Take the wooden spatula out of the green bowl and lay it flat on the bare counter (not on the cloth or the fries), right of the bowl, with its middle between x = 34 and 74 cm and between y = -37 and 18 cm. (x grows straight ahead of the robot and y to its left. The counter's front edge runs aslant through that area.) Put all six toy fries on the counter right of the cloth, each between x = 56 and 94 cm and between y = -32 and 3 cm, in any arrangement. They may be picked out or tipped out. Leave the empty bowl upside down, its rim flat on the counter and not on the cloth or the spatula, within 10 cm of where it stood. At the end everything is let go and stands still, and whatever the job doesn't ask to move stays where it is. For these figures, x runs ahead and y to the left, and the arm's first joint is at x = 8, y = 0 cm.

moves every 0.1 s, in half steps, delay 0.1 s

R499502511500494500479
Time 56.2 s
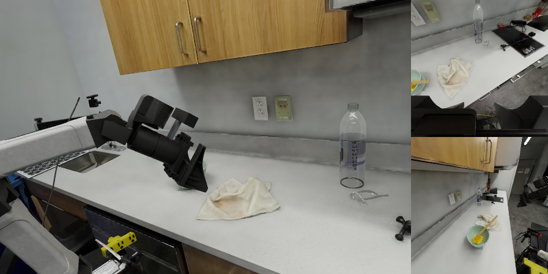C519 R483582391569565531542499409074

R497502519498490501479
R496506545496476501491
R493510566495462504510
R491518589493448506500
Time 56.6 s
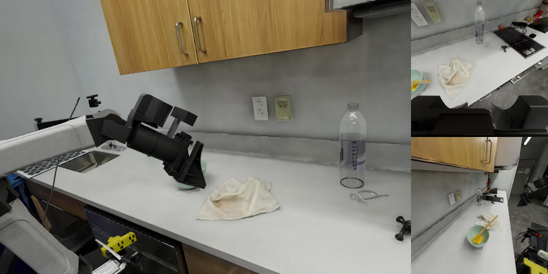C519 R482580394569564535547498412054

R490530598490442509500
R486536599488440509500
R482534600488438508500
R479532599489438507500
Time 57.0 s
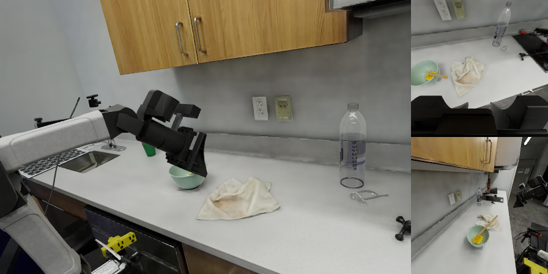C519 R482582409557566550568496427054

R478534595488438509500
R474536594487436512500
R472540593485436512500
R467546590483436513500
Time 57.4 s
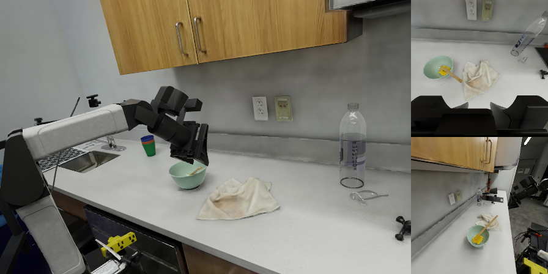C519 R483581424542567562586494449054

R461550585483436515500
R460554581481436515500
R460558580481438515500
R459566576481438515500
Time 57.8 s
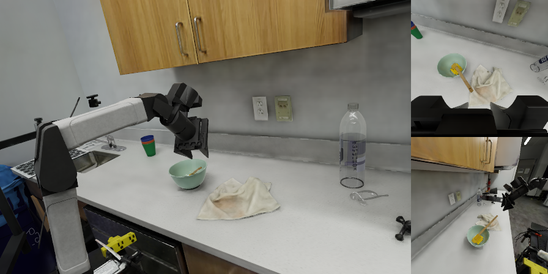C519 R482583439523569568596492475054

R456574572481440515500
R456580566482442517500
R458578557482448517500
R462570542483456515500
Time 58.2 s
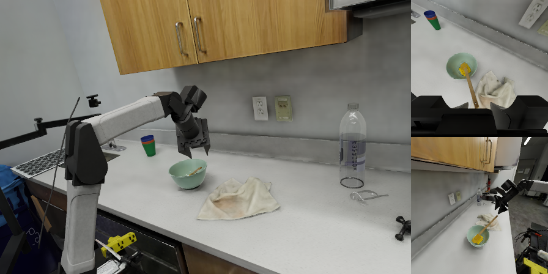C519 R480589452505572569600493500054

R463564531483462515500
R463558523485466514500
R467554522485470514500
R465556516485474514500
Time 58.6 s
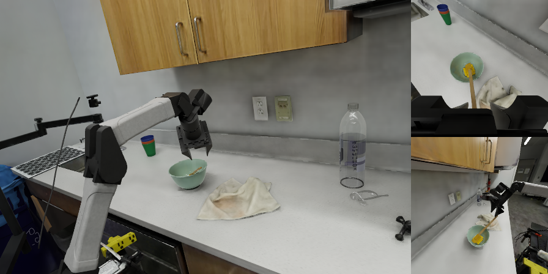C519 R479592458497574567599493513054

R466556511486478516500
R467554507486480516500
R469552507486482516500
R471550508487482514500
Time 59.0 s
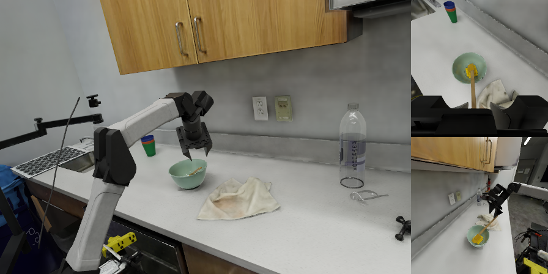C519 R479594461491575566597493521054

R467552509486482516500
R469552507486484516500
R469550502488488516500
R469548492486490516500
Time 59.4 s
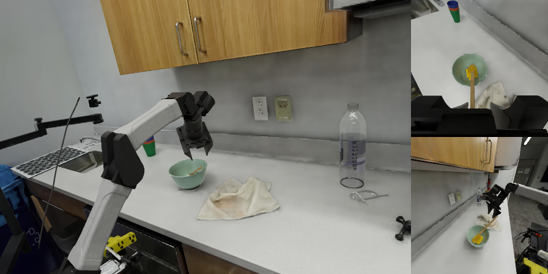C519 R478595464488575565596493525054

R471546491488492516500
R471546491488492516500
R473546493487492514500
R475542492487492514500
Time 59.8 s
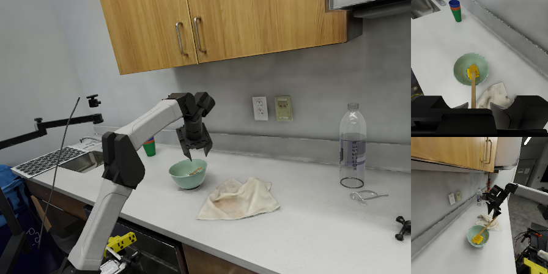C519 R477596463486576564596495527054

R482536495491494511500
R491526496494498508500
R498506499
R502496501
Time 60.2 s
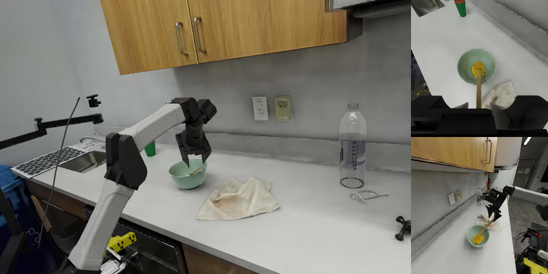C519 R474601462480578559595502530054

R502492501
R504492501
R504492501
R502492501
R502492501
R504494501
R502492501
R502492501
R503492503
R505492503
R505490503
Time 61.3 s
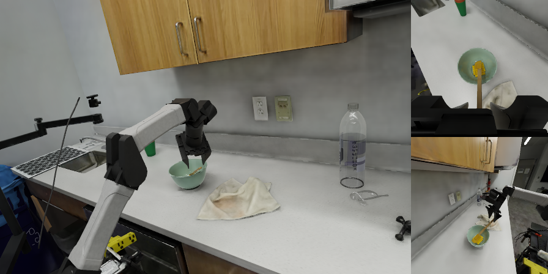C519 R474602462479578559595503530054

R505492503
R502492501
R502492501
R502492499
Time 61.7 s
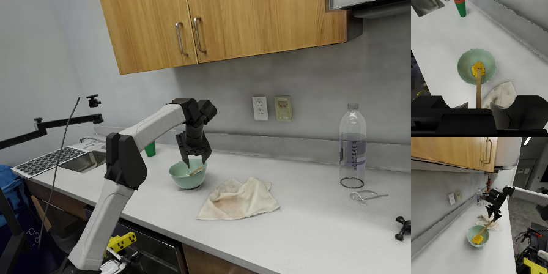C519 R475601463480578560595502530054

R499492498
R501492498
R497508505
R497524511
R494538516499498498500
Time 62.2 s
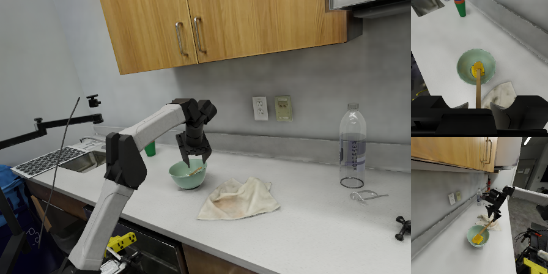C519 R475602463480577560596502530054

R494542522
R494540524
R495532520
R498524515
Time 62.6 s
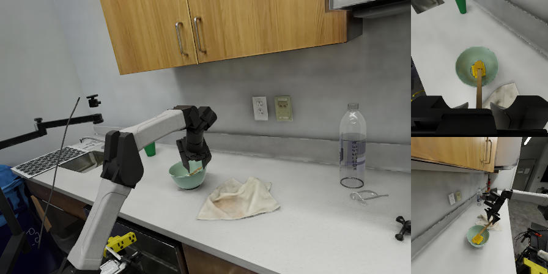C519 R473609465479578559595502531054

R501512510
R499510511501500498478
R499512511499500498478
R494518510498500499489
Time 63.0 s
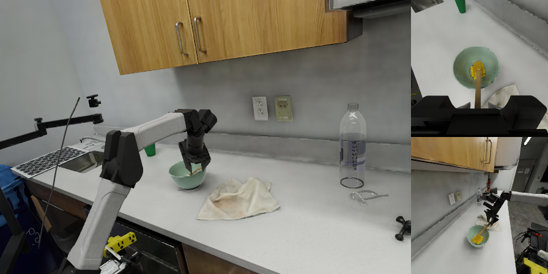C519 R474610467480577561595501531022

R492522508498500501509
R493524506
R494520502
R497510503
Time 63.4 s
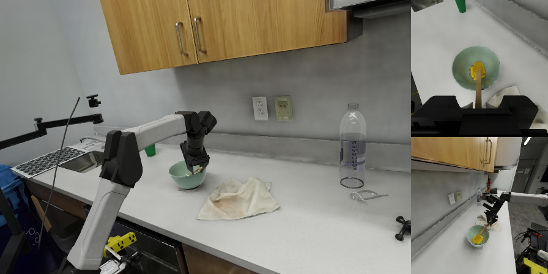C519 R473612467479577561595501531031

R496508501
R494508500
R494508500
R494508500
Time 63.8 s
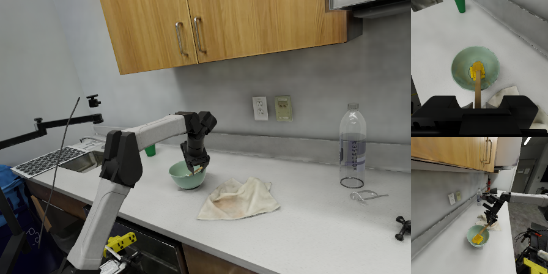C519 R473612468479577561595501531031

R496504501
R498504499
hold
R503502497
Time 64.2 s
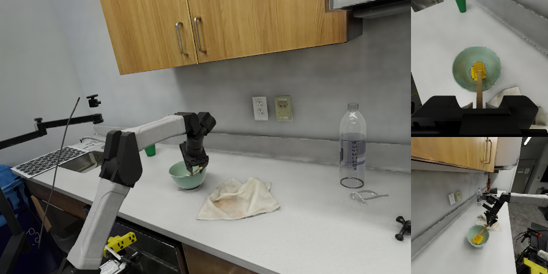C519 R472613468479577560595502531031

R504500499
hold
hold
R502498499499500498468
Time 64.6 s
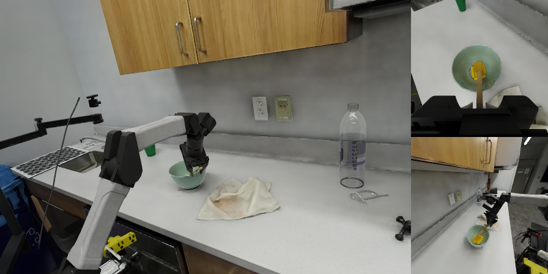C519 R473613468479577560595502531031

R502498499499500498468
R502498499499500498482
R502498499500500500487
R502498499500500500487
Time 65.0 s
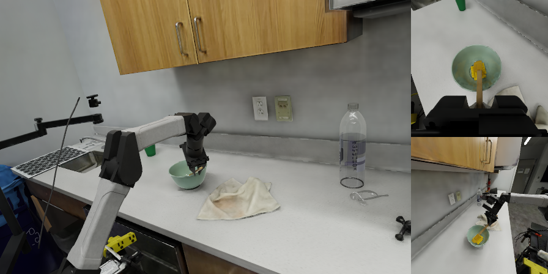C519 R473613468479578560595502531013

R502498499500500500487
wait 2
R503492495506500500490
R505486488513500503490
R508472477527500507490
R511460472539500512490
R519450470550500515490
R524444475558498515490
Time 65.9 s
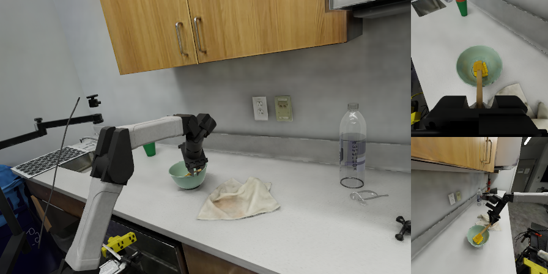C519 R473610461478571567596503529013

R515450488553494512490
R504458499546492510490
R496470509533490507490
R491482511522492506490
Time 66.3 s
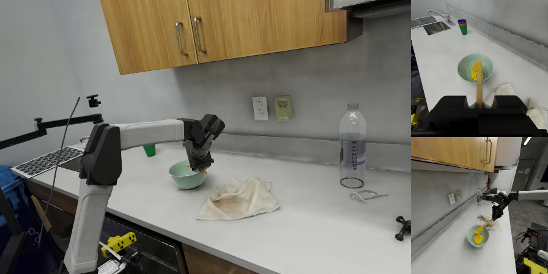C519 R476605458477556579596500528013

R492488508516492506490
R493492504512494507490
R492496500510496508490
R494498500508496506490
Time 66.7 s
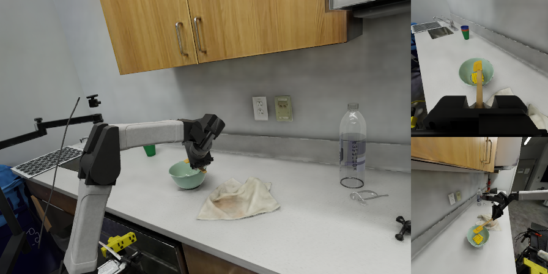C519 R476603459475553581595500530013

R495498497505498505490
R499496498
hold
hold
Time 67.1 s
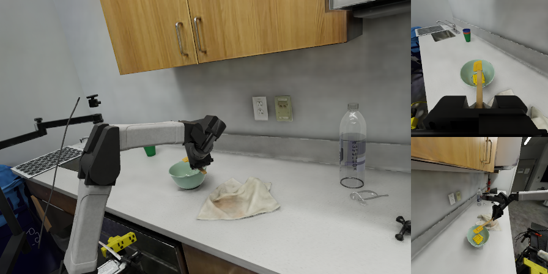C519 R475603459473550582595501531013

hold
hold
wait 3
R505498495500504500490
R510494491500508500490
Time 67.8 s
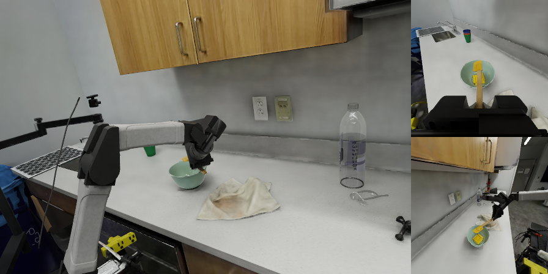C519 R475603459473550582595501531013

R527486478502520499490
R544476471503530497490
R560472461503540495490
R574470459502548493490
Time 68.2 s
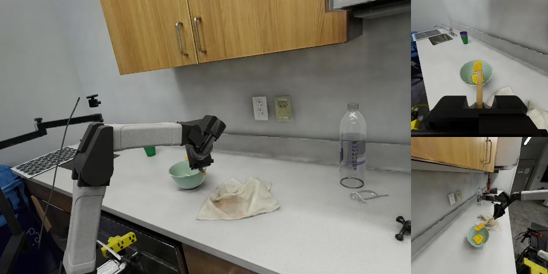C519 R478600454481548586598502521013

R581480457502552493490
R583492456500556494490
R585506456501558496490
R587514455501560496490
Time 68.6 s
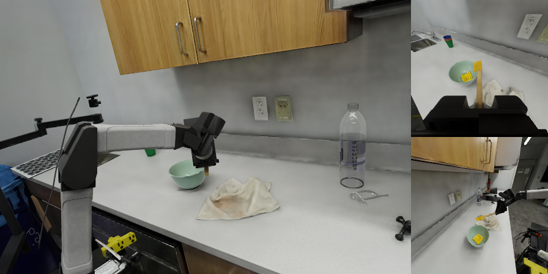C519 R487598446502547588600501497013

R591516452502560493490
R593514452502560493490
R593514452504560491490
R591516452504560491490
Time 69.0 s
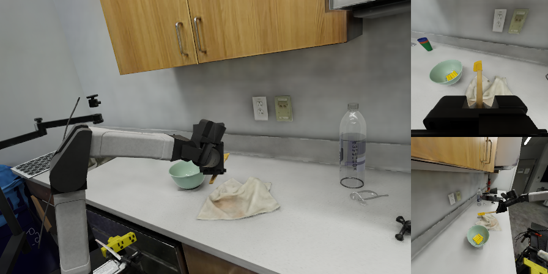C519 R497602438525546585596501471013

R588524451504560491490
R586530451504560491490
R586534450504560491490
R587536447504562491490
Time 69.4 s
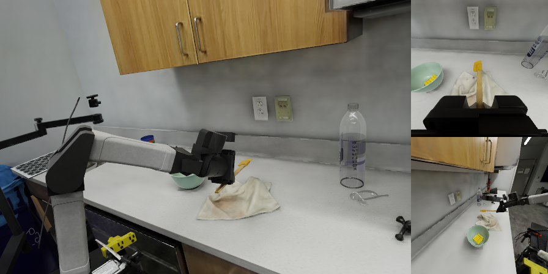C519 R506608431547545576585500447013

R587538447504562491490
R588546445504562493490
R587560445503560495490
R584576442499560498490
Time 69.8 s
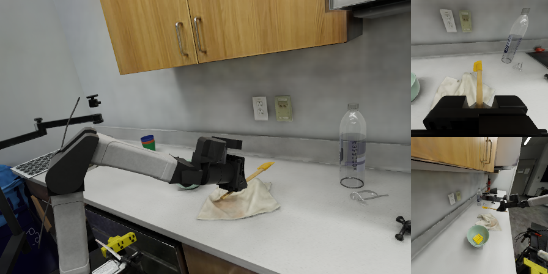C519 R516609424567539563569499428013

R574590444499554502490
R564592447499548502490
R549574460498536501490
R540570466498528501490
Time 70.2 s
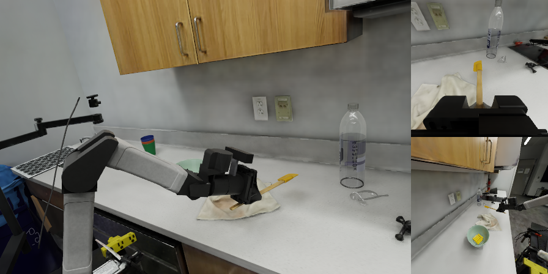C519 R523619418578540549553500415013

R534566474498522501490
R533568476498518501490
R525568477496516501490
R521566478495514504490
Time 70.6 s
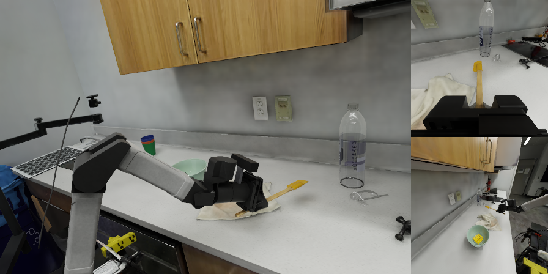C519 R527623416581538544548500412013

R518560481495512504490
R516558483495512504490
R516558483495512504490
R514560484495512504490
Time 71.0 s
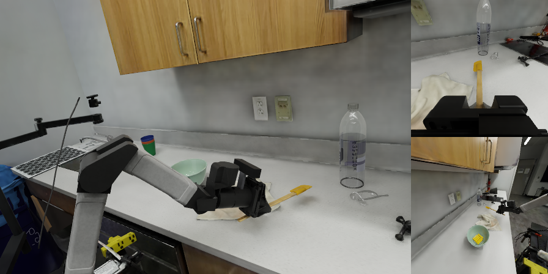C519 R528626415582537543546500411013

R512556482495510504490
R510556483495510505490
R508556483495510505490
R508554485495508505490
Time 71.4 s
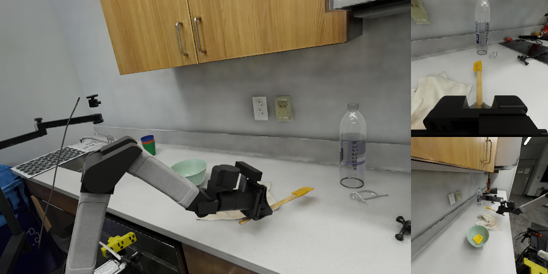C519 R529628415583537542545500411013

R506552486493508506490
R505550486493508506490
R505548486493508506490
R505548486493508506490
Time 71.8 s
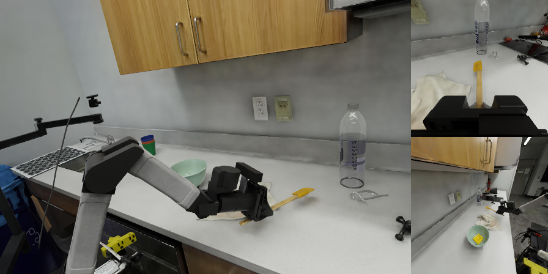C519 R529628415583537542545500411013

R505548486493508506490
R503544487493506506490
R502526491495504504490
R503506495
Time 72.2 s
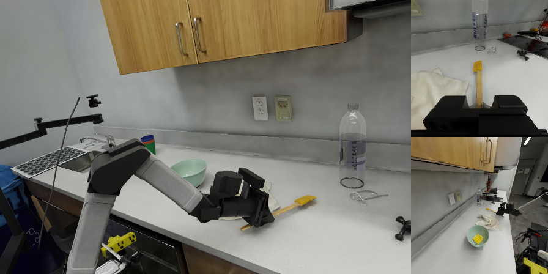C519 R529635413583540539543499410013

R504496499
R502496499
R502496501
R502496501
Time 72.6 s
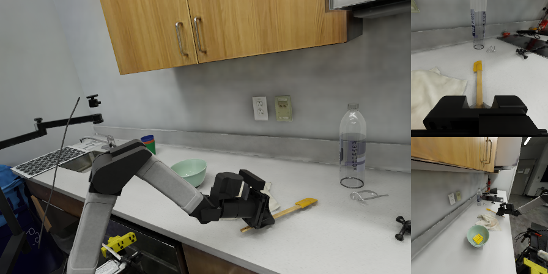C519 R529635413583540538542499409013

R502496501
R502496501
R502496501
R501496502
R501496502
R501496502
R501496502
R501496502
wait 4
R501496502500500500515
R501498502500500500515
R501496502500500500515
hold
hold
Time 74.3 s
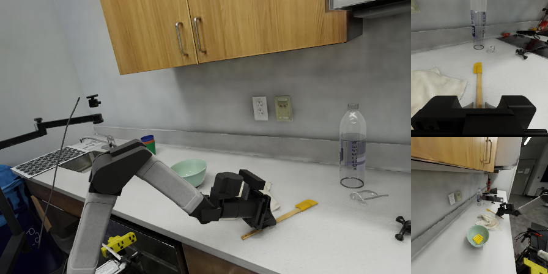C519 R529635413583540538542499409028

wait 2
R501494502
R501492502
R498484501
R496478499
R485462498
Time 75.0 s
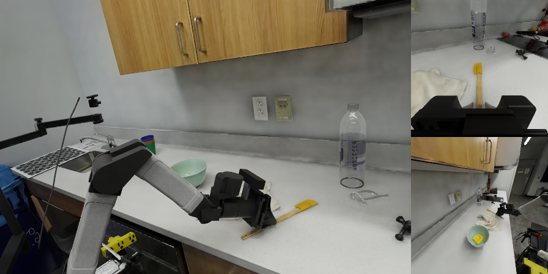C519 R529634413583540538542499409028

R477444500
R468426511501494504514
R459424517500492508514
R451436534498486515507
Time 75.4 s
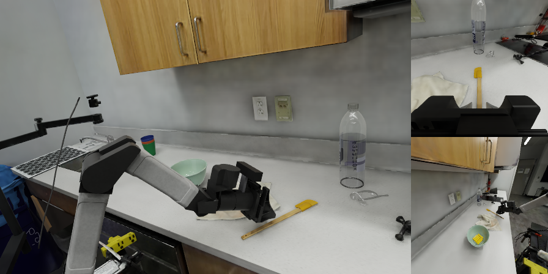C519 R528624412584538538542499409044

R444448553495482520500
R437452567496478524500
R432456569495476526500
R430458563495476528500
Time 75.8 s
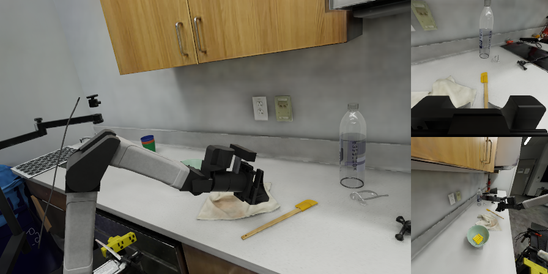C519 R524614421579542544549499413042

R428458561495476528500
R423464560496476530500
R416470565496476530500
R410478566496476530500
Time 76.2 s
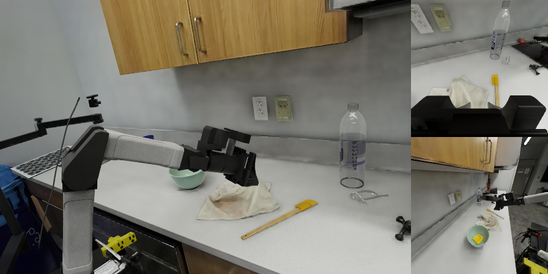C519 R518605430571549551558502418042

R406486565496476530500
R404492566498478530500
R406494565498478532500
R406496565498478532500
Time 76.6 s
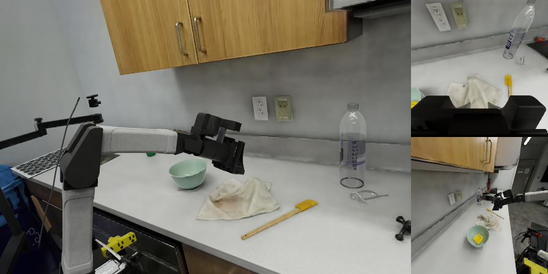C519 R508601441560555558566505425042

R408496567496478532500
R408510567494478533500
R408526567493478535500
R405544561490480538500
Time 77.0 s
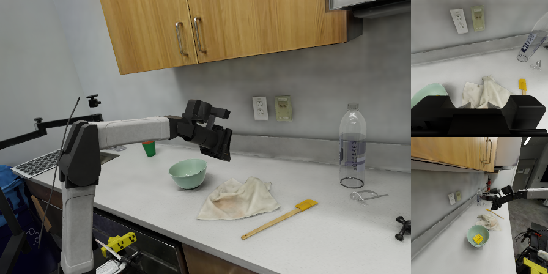C519 R498593452551557565574510434042

R402552558488480539500
R399550555489480536500
R402544552491482534500
R423540536491486529500
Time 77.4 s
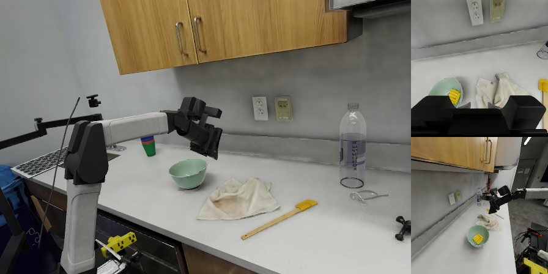C519 R487595462538563568579516441042

R435542534492490525500
R444546532492492525500
R447546533492492523500
R453542525493492521500
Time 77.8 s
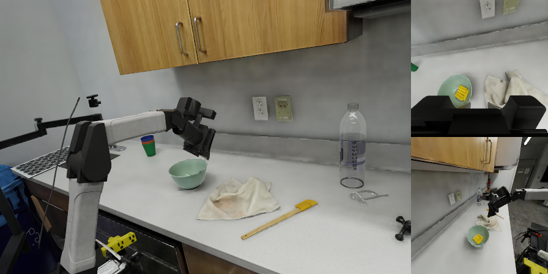C519 R481597467531566568581519445042

R460542521495494518500
R467542517495496518500
R472544520495498518500
R471546523494496516500
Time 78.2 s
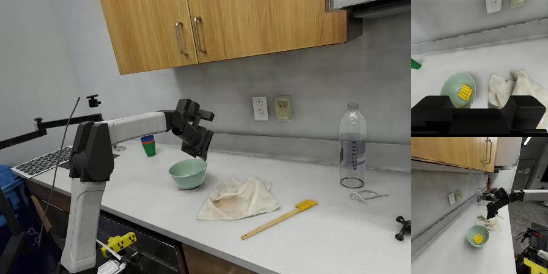C519 R479599469529567569582520446042

R470540521496496516500
R472536520495496514500
R479536520497498513500
R481536520497498513500
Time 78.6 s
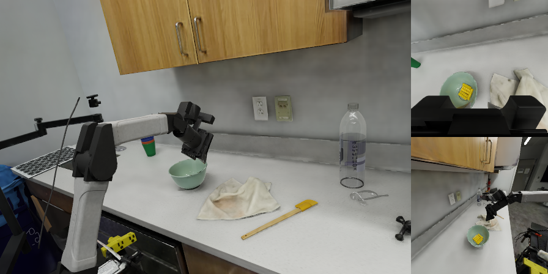C519 R478602471527568568582521447042

R480534516497498513500
R481528514499498511500
R481522514499498511500
R479520514499498511500
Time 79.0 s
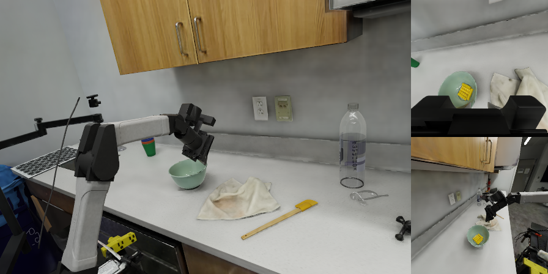C519 R478604471526569567582521446042

R479520514499498511500
R482520511498498509500
R487514506500500506500
R494508502
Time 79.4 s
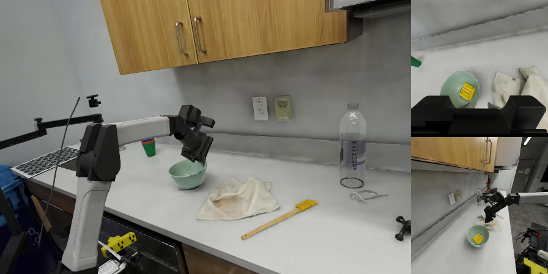C519 R476606473523570568581524447042

hold
hold
R501502498
R501502498
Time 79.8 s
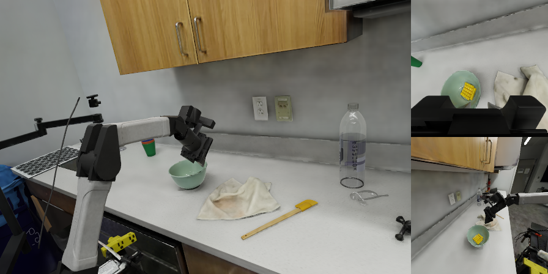C519 R476606473523570568581525447042

hold
R501502498
hold
hold
R501502498
R501502498
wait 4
R504514505
R503530512
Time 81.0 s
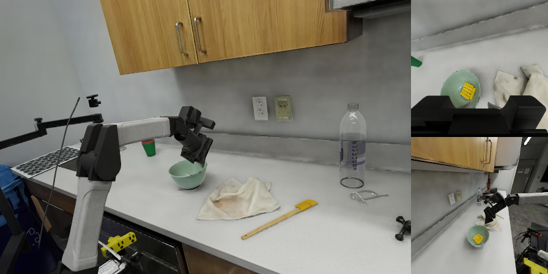C519 R476607473523570568581525447042

R506550521
R507562531
R507558531
R505556532
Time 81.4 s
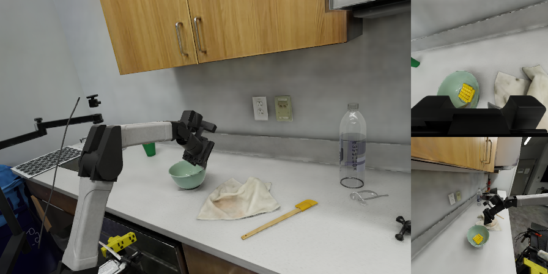C519 R477613476523569568581525447042

R507546531
R509536533
R511526532
R513510532
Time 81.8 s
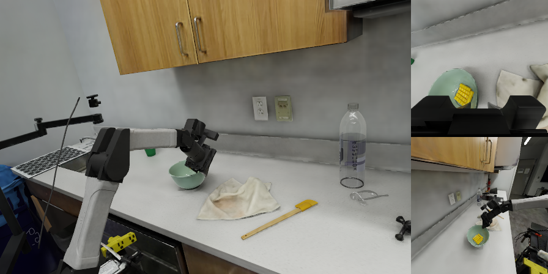C519 R476621478521572566581525447042

R512494530505502495500
R514488529505502495484
R514492529505502495484
R514500529503504497495
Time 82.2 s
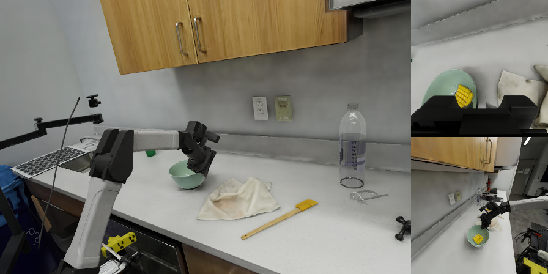C519 R477622481521571567581525448018

R511508526501504498507
R510506522
R509500518
R509492516
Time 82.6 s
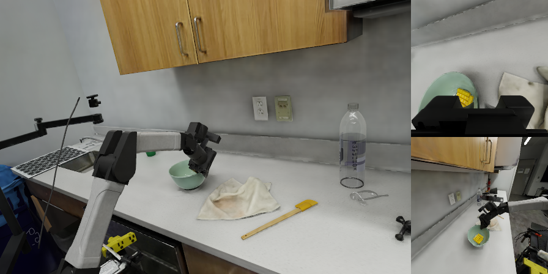C519 R478624482521571567581526448026

R509488516
R509490516
R509490516
R505492511
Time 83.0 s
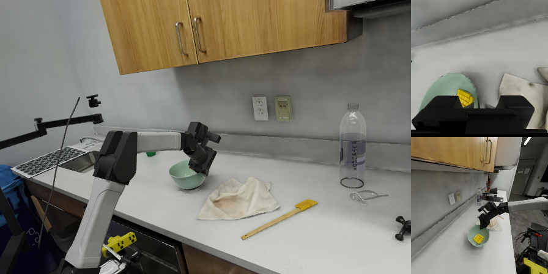C519 R478623483521570568581526448026

R504500505
R502504501
R504506499
R501504498
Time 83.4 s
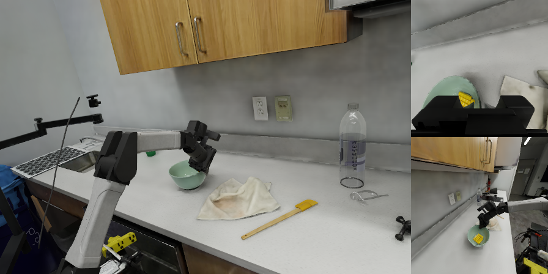C519 R479622484522570568581525447026

hold
hold
R499498498500500500495
R499498498500498500495
R499498498500498500492
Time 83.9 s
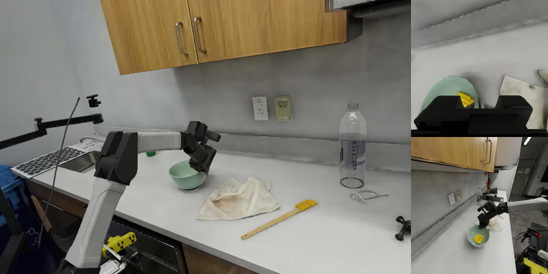C519 R479623484523570568581525447018

R499498498500498500492
R499498498500500500495
R499498498500500500495
R501498498500500500495
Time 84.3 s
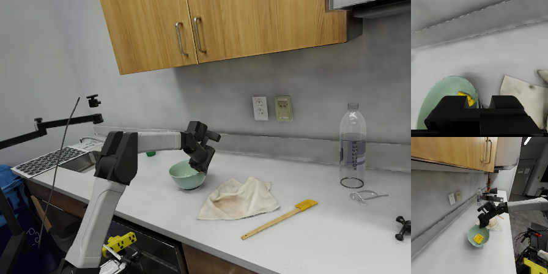C519 R479623484523570568581525447005

R499498498500500500495
hold
hold
hold
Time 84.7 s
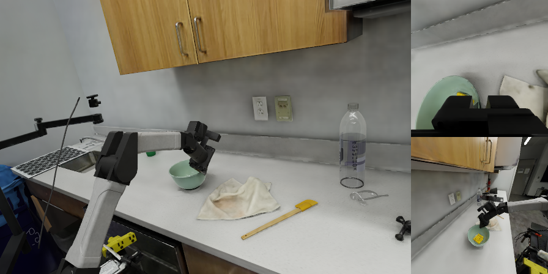C519 R479623484523570567581525446003

R499498498500498500506
hold
R499488498
R499478498
R499454498
R500430500
R501424504
R501434504
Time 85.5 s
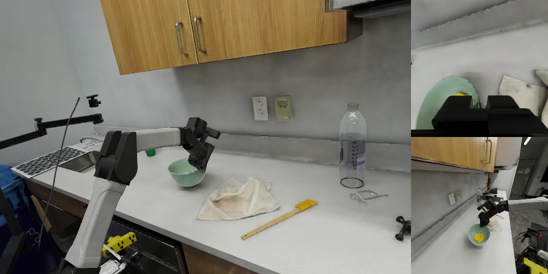C519 R479616484523570568581525447003

R497466497
R496488493
R496496495
R498492499
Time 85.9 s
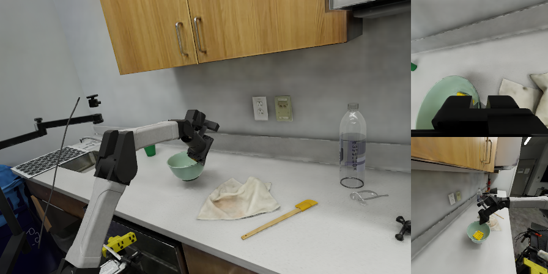C519 R479613484523571567581525446003

R501490502
R503488503
R503488503
R501492504
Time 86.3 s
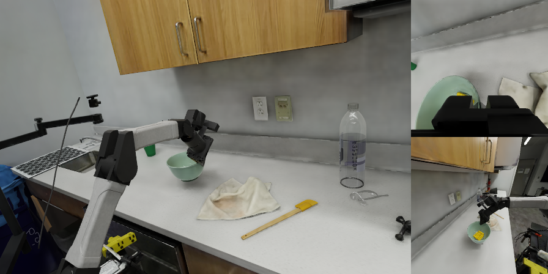C519 R479612484523571567581525446003

hold
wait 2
R501496498
R505490495498500499500
R512474484496500495500
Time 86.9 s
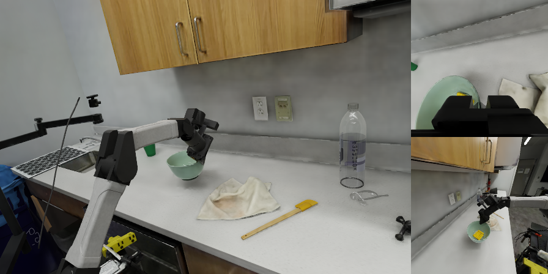C519 R479611484523570567581524447003

R521460478496500493500
R533450462493500489500
R543444447488502487500
R552450432485504483500
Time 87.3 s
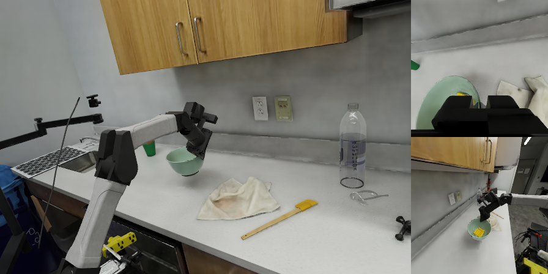C519 R481604482524569568583521449003

R555462423480504481500
R553478415476504480500
R552472411475504478500
R555460412476504473500
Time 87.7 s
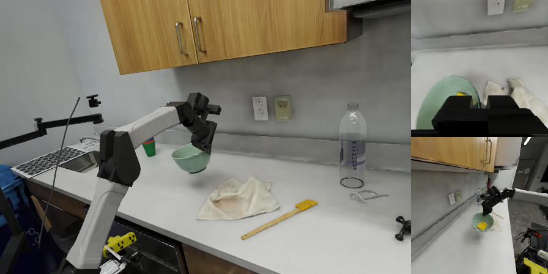C519 R489598472531572562585509448003

R554446410479504470500
R556434410483504467500
R556430408483504467500
R555420406485504467500
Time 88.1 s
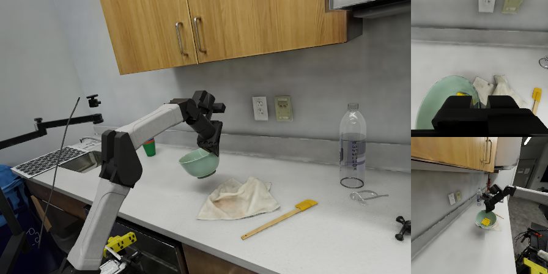C519 R497596463537574556585496448003

R555414406484504465500
R560414409484502463500
R562416410483502461500
R567422411483502461500
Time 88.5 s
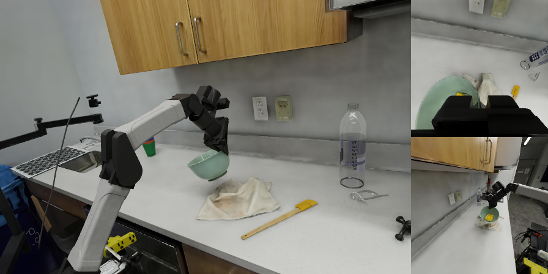C519 R505592453545574550585484449003

R569428411483504459500
R572430414483504459500
R574430415482504457500
R578434421484502457500
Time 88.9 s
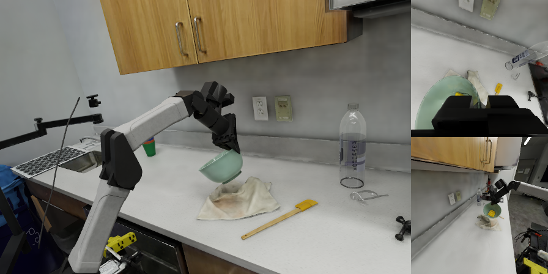C519 R516587441555571544581466453003

R580438420482502457500
R580442420482502455500
R580440420483504455500
R575444419483504453500
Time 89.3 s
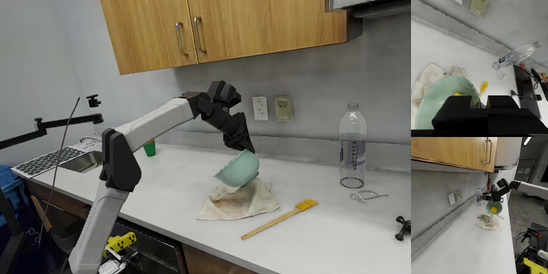C519 R526586431563567538577452458003

R577442419482504451500
R577440417482504449500
R577438417483504447500
R577438417483504447500
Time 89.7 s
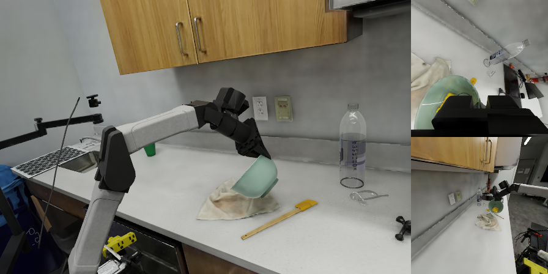C519 R536588421571562533570438464003

R576436415483504445500
R577438417482504443500
R573440418480504441500
R569446419479504439500
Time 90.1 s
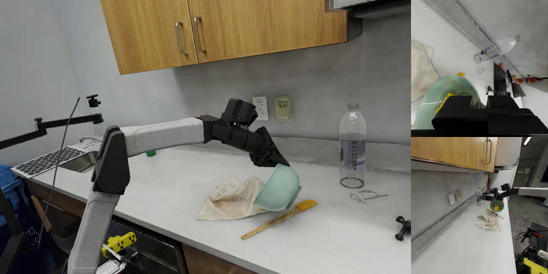C519 R546591410580553529560425472003

R566448422477504438500
R562450425476504434500
R562448425475504430500
R560454430475504430500
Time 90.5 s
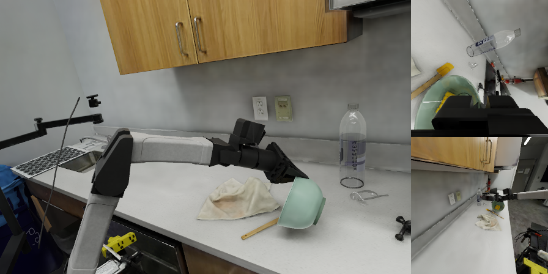C519 R555596401588540526545413482003

R558466432473504431500
R553482442472504435500
R544502450471504441500
R527504463477504454500
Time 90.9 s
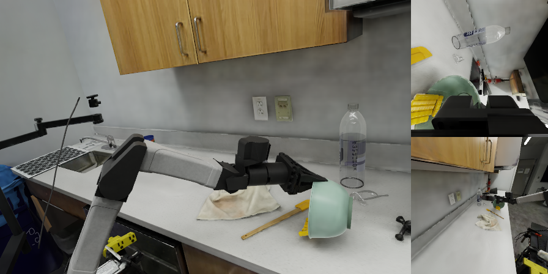C519 R563596392596519522521402493003

R521492469477502454500
R517476472479502452500
R512482474481502460500
R511490472481502462500
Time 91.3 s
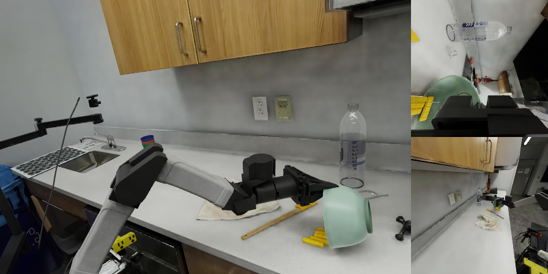C519 R567598390598505521504400503003

R508486475480502464500
R508480477481502462500
R509480479481502462500
R511478478481502462500
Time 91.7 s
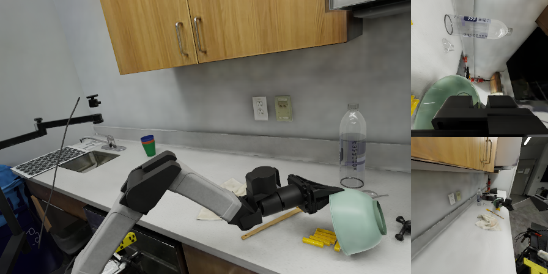C519 R569599388597496522493401510003

R509476479483502467500
R505474480486502473500
R502472483489502476500
R498470486492502477500
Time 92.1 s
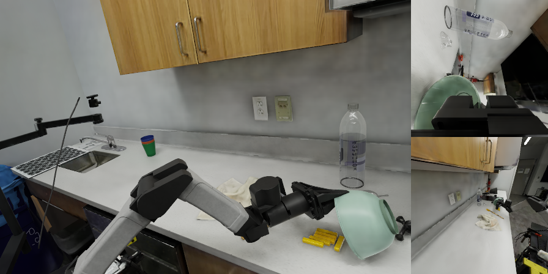C519 R571600386596488523483403517003

R497470490495502481500
R495468489497502482500
R495468489498504484500
R495468489498504484500
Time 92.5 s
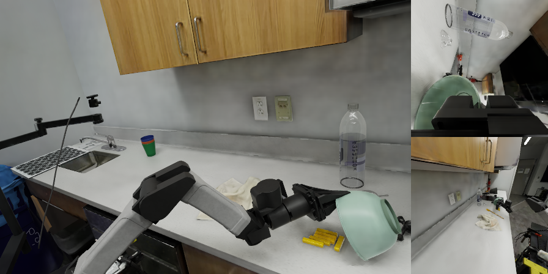C519 R571600386596486524481403518003

R497472488498504486500
R497480490499502490500
R498488492500502494500
R499496496
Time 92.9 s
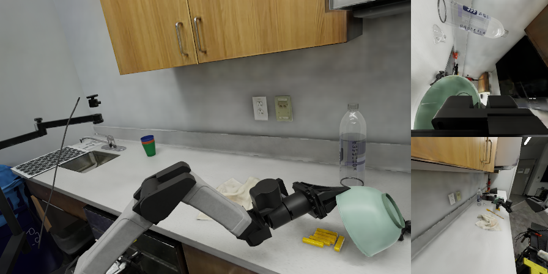C519 R571596385595480523475405519003

hold
R501506502
R501506502
R501506502
R501504502
R501504502
R501504502
R501504502
R501504502
R501504502
R501504502
R501504502
R500504500
R500504500
R500504500
R500504500
R499488502502498506500
R497470503505498509500
R482444519506494513500
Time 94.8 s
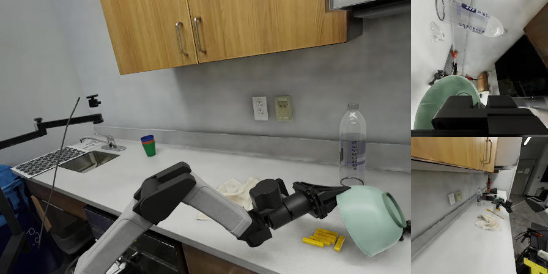C519 R571596385595480523476405520003

R467410532510490514500
R443394551508488508500
R428396570508484500500
R426424576505484496500
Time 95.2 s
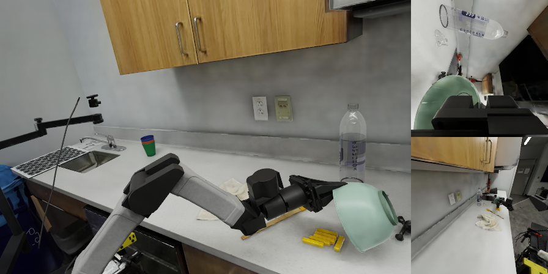C519 R567588389596486526482403517003

R428464576502486501500
R427482568501488504500
R428476561501490502500
R423454559501492498500
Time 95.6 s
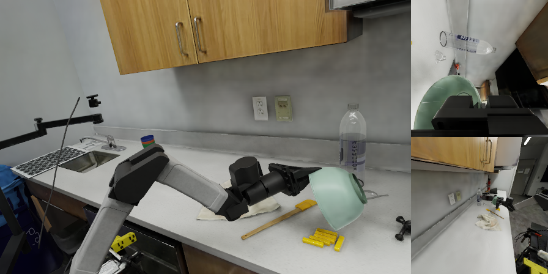C519 R558590402593492535485403517003

R421436559502492493500
R420432555502492491500
R420438555502492491500
R422446555500492494500
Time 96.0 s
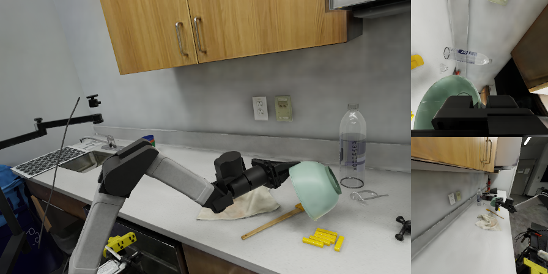C519 R548587414591492541484403516003

R423452552500494494500
R421450553498494492500
R421450553498494492500
R423452550498494492500
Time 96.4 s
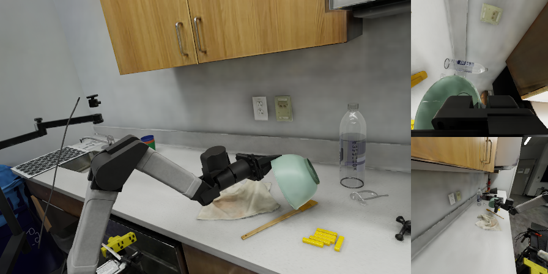C519 R538585425588493547483403516003

R422452548498494494500
R422456548496494495500
R423458546496494495500
R424464548497494497500
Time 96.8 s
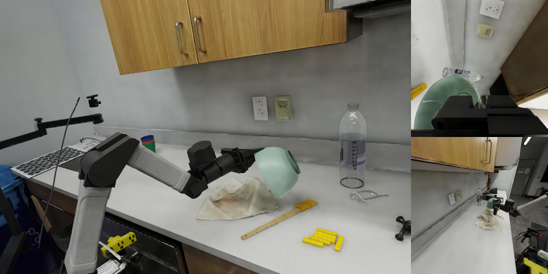C519 R528582436585491552481403515003

R424468548495494497500
R426472547494496500500
R426472547494494500500
R425472545494494500500
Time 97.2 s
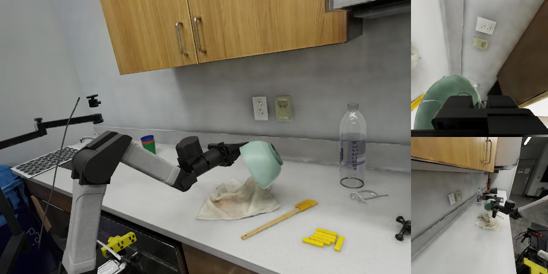C519 R518580447582492557480403515003

R429470542496494499500
R429468542495496497500
R427466545495496497500
R429464544495496497500
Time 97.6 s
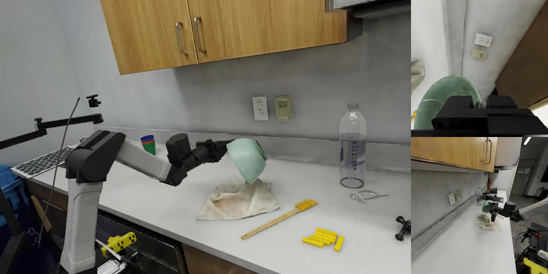C519 R508580457578495562480403516003

R430460546497494497500
R432456548499494496500
R436452547501494496500
R437458550503494495500
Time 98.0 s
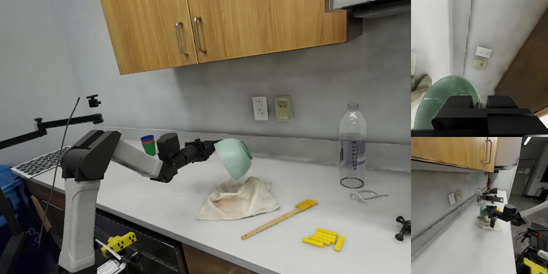C519 R498581467575497566481404518003

R438470552501494496500
R440484552499496496500
R441500556495496497500
R442516560491494498500
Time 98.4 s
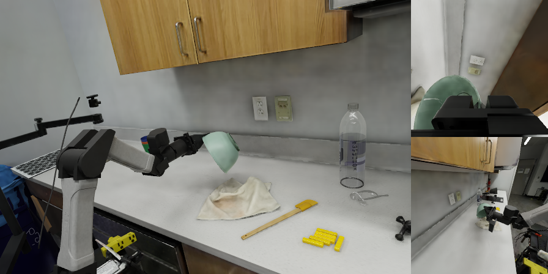C519 R488577476571494570478403514003

R444524559490494501500
R442524560490494501500
R440520562492494500500
R442516560494494500500
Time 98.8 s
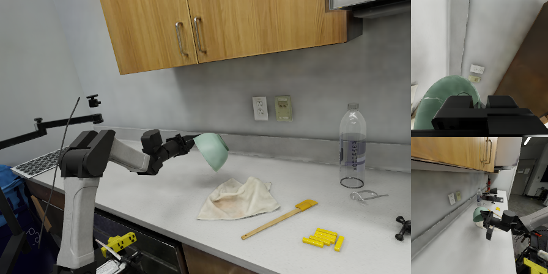C519 R478581487567496574478404515003

R440518562493494498500
R440520560491494498500
R442520560491494498500
R443530557493494496500
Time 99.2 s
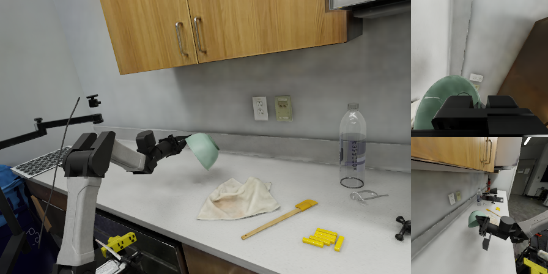C519 R469583497563497578477404515003

R444540555493492491500
R451544549493492489500
R459554540496492486500
R466550536502492483500
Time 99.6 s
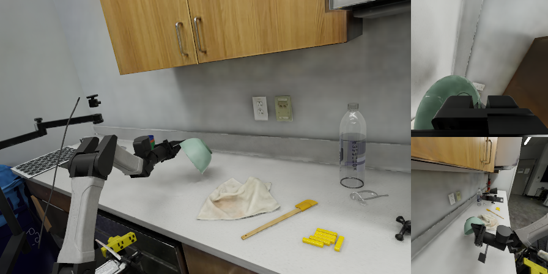C519 R461594506558501581474405520003

R468544534505492482500
R470546525505492482500
R469546517506492484500
R476550511501492489500
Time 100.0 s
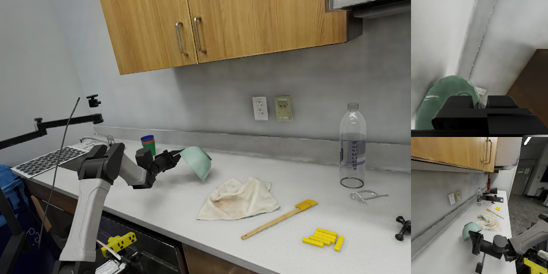C519 R458602509557495582466407518003

R470560504497492497500
R465570499492492500500
R457548495493492504500
R450526491496494507500
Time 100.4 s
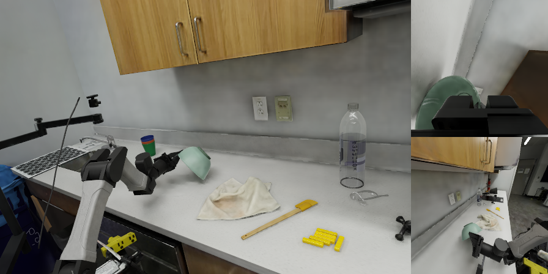C519 R456603509556489582462408513003

R447524490493494512500
R449522489490496515500
R453528488489496520500
R459538486488498524500
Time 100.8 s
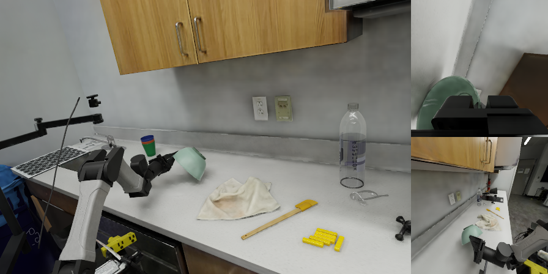C519 R450603509553489584463408511004

R464542489485500529500
R466544491482502534500
R469552492478504539500
R469560494472506543500
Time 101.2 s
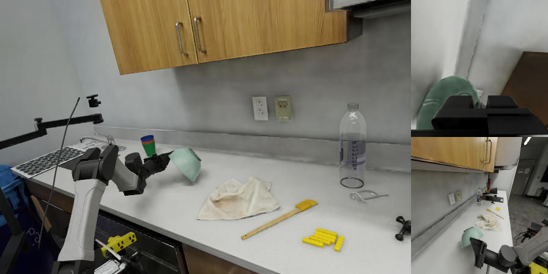C519 R446602509555493583471405511004

R473572493469506546523
R475584492466508549523
R478602489459510548525
R485600483459512548506
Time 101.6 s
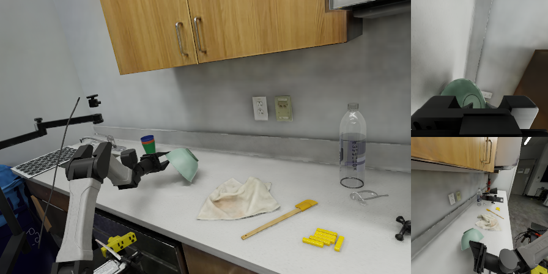C519 R442608511555511583489403520031

R497610474456516545512
R500616469456516543506
R500606471460516536505
R500604471464514535500
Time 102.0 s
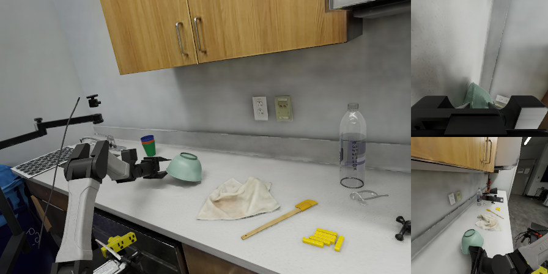C519 R441619510555533577509406534045

R498614469462514535500
R497616466461514538500
R492612465459512540500
R482570465464512543500
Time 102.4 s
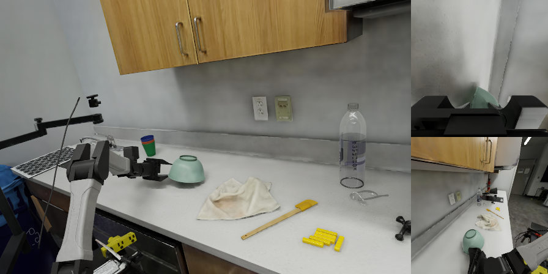C519 R440627510553548570523412542044

R475522470472512543500
R456476460481512536500
R440452448488510530500
R436466433485506523500
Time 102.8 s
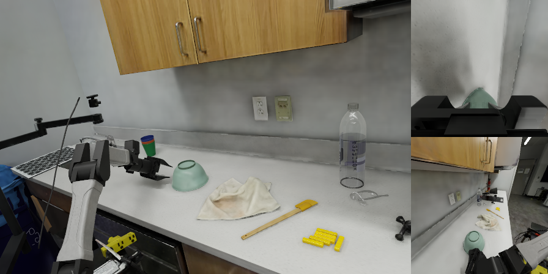C519 R438626509549560563539420546044

R434466435488502516500
R441468444491500513500
R458482445490502509500
R473494445489504507500
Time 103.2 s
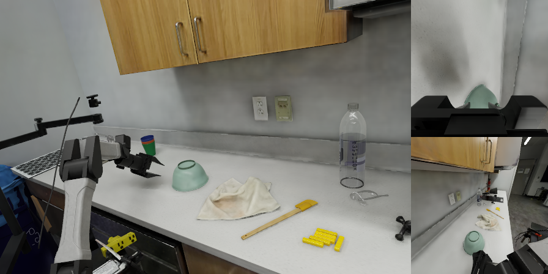C519 R429619505546562563542422546044

R479500448489504505500
R477494446489504505500
R473482447492504502500
R477478453494504502500
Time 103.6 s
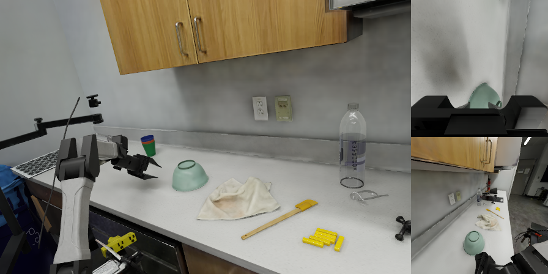C519 R427620501545565561543424549044

R484478459494504502500
R492484465494504502500
R499492465494504502500
R499494465494504502500
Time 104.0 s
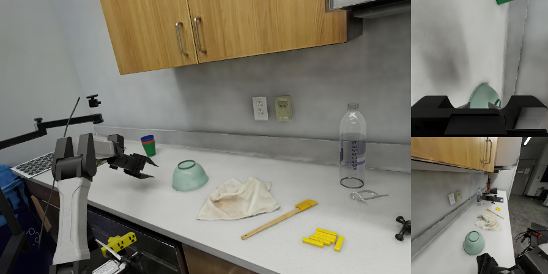C519 R425619501544565562543424548044

R499492465494504502500
R499490473496504501500
R498490484
R498498492
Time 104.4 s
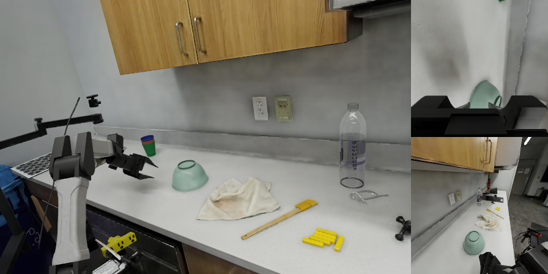C519 R426617497545566560545425548044

R496506495
R497510497
R498508499
R498506501
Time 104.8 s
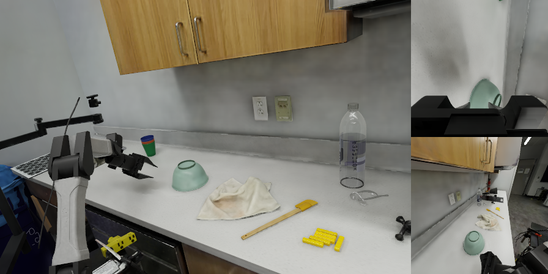C519 R425617496545566560545425549044

R501502502
hold
hold
hold
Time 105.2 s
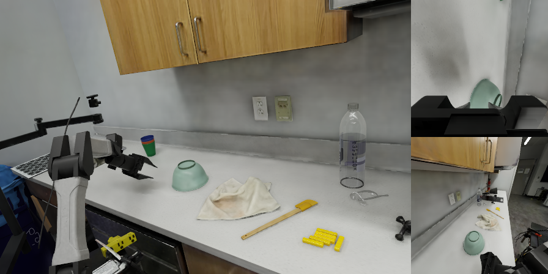C519 R425617496545566560545425549044

hold
hold
hold
hold
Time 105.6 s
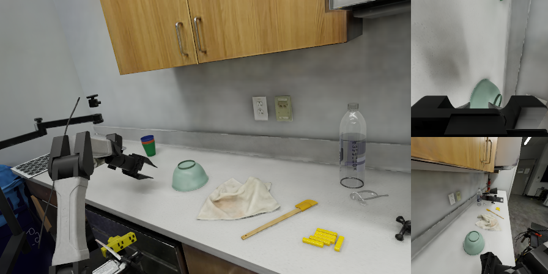C519 R425617496545566560545425549044

hold
hold
hold
hold
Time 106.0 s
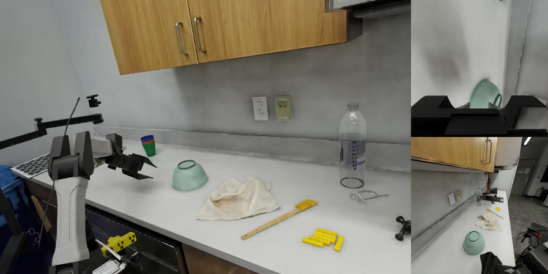C519 R425617496545566560545425549044

done
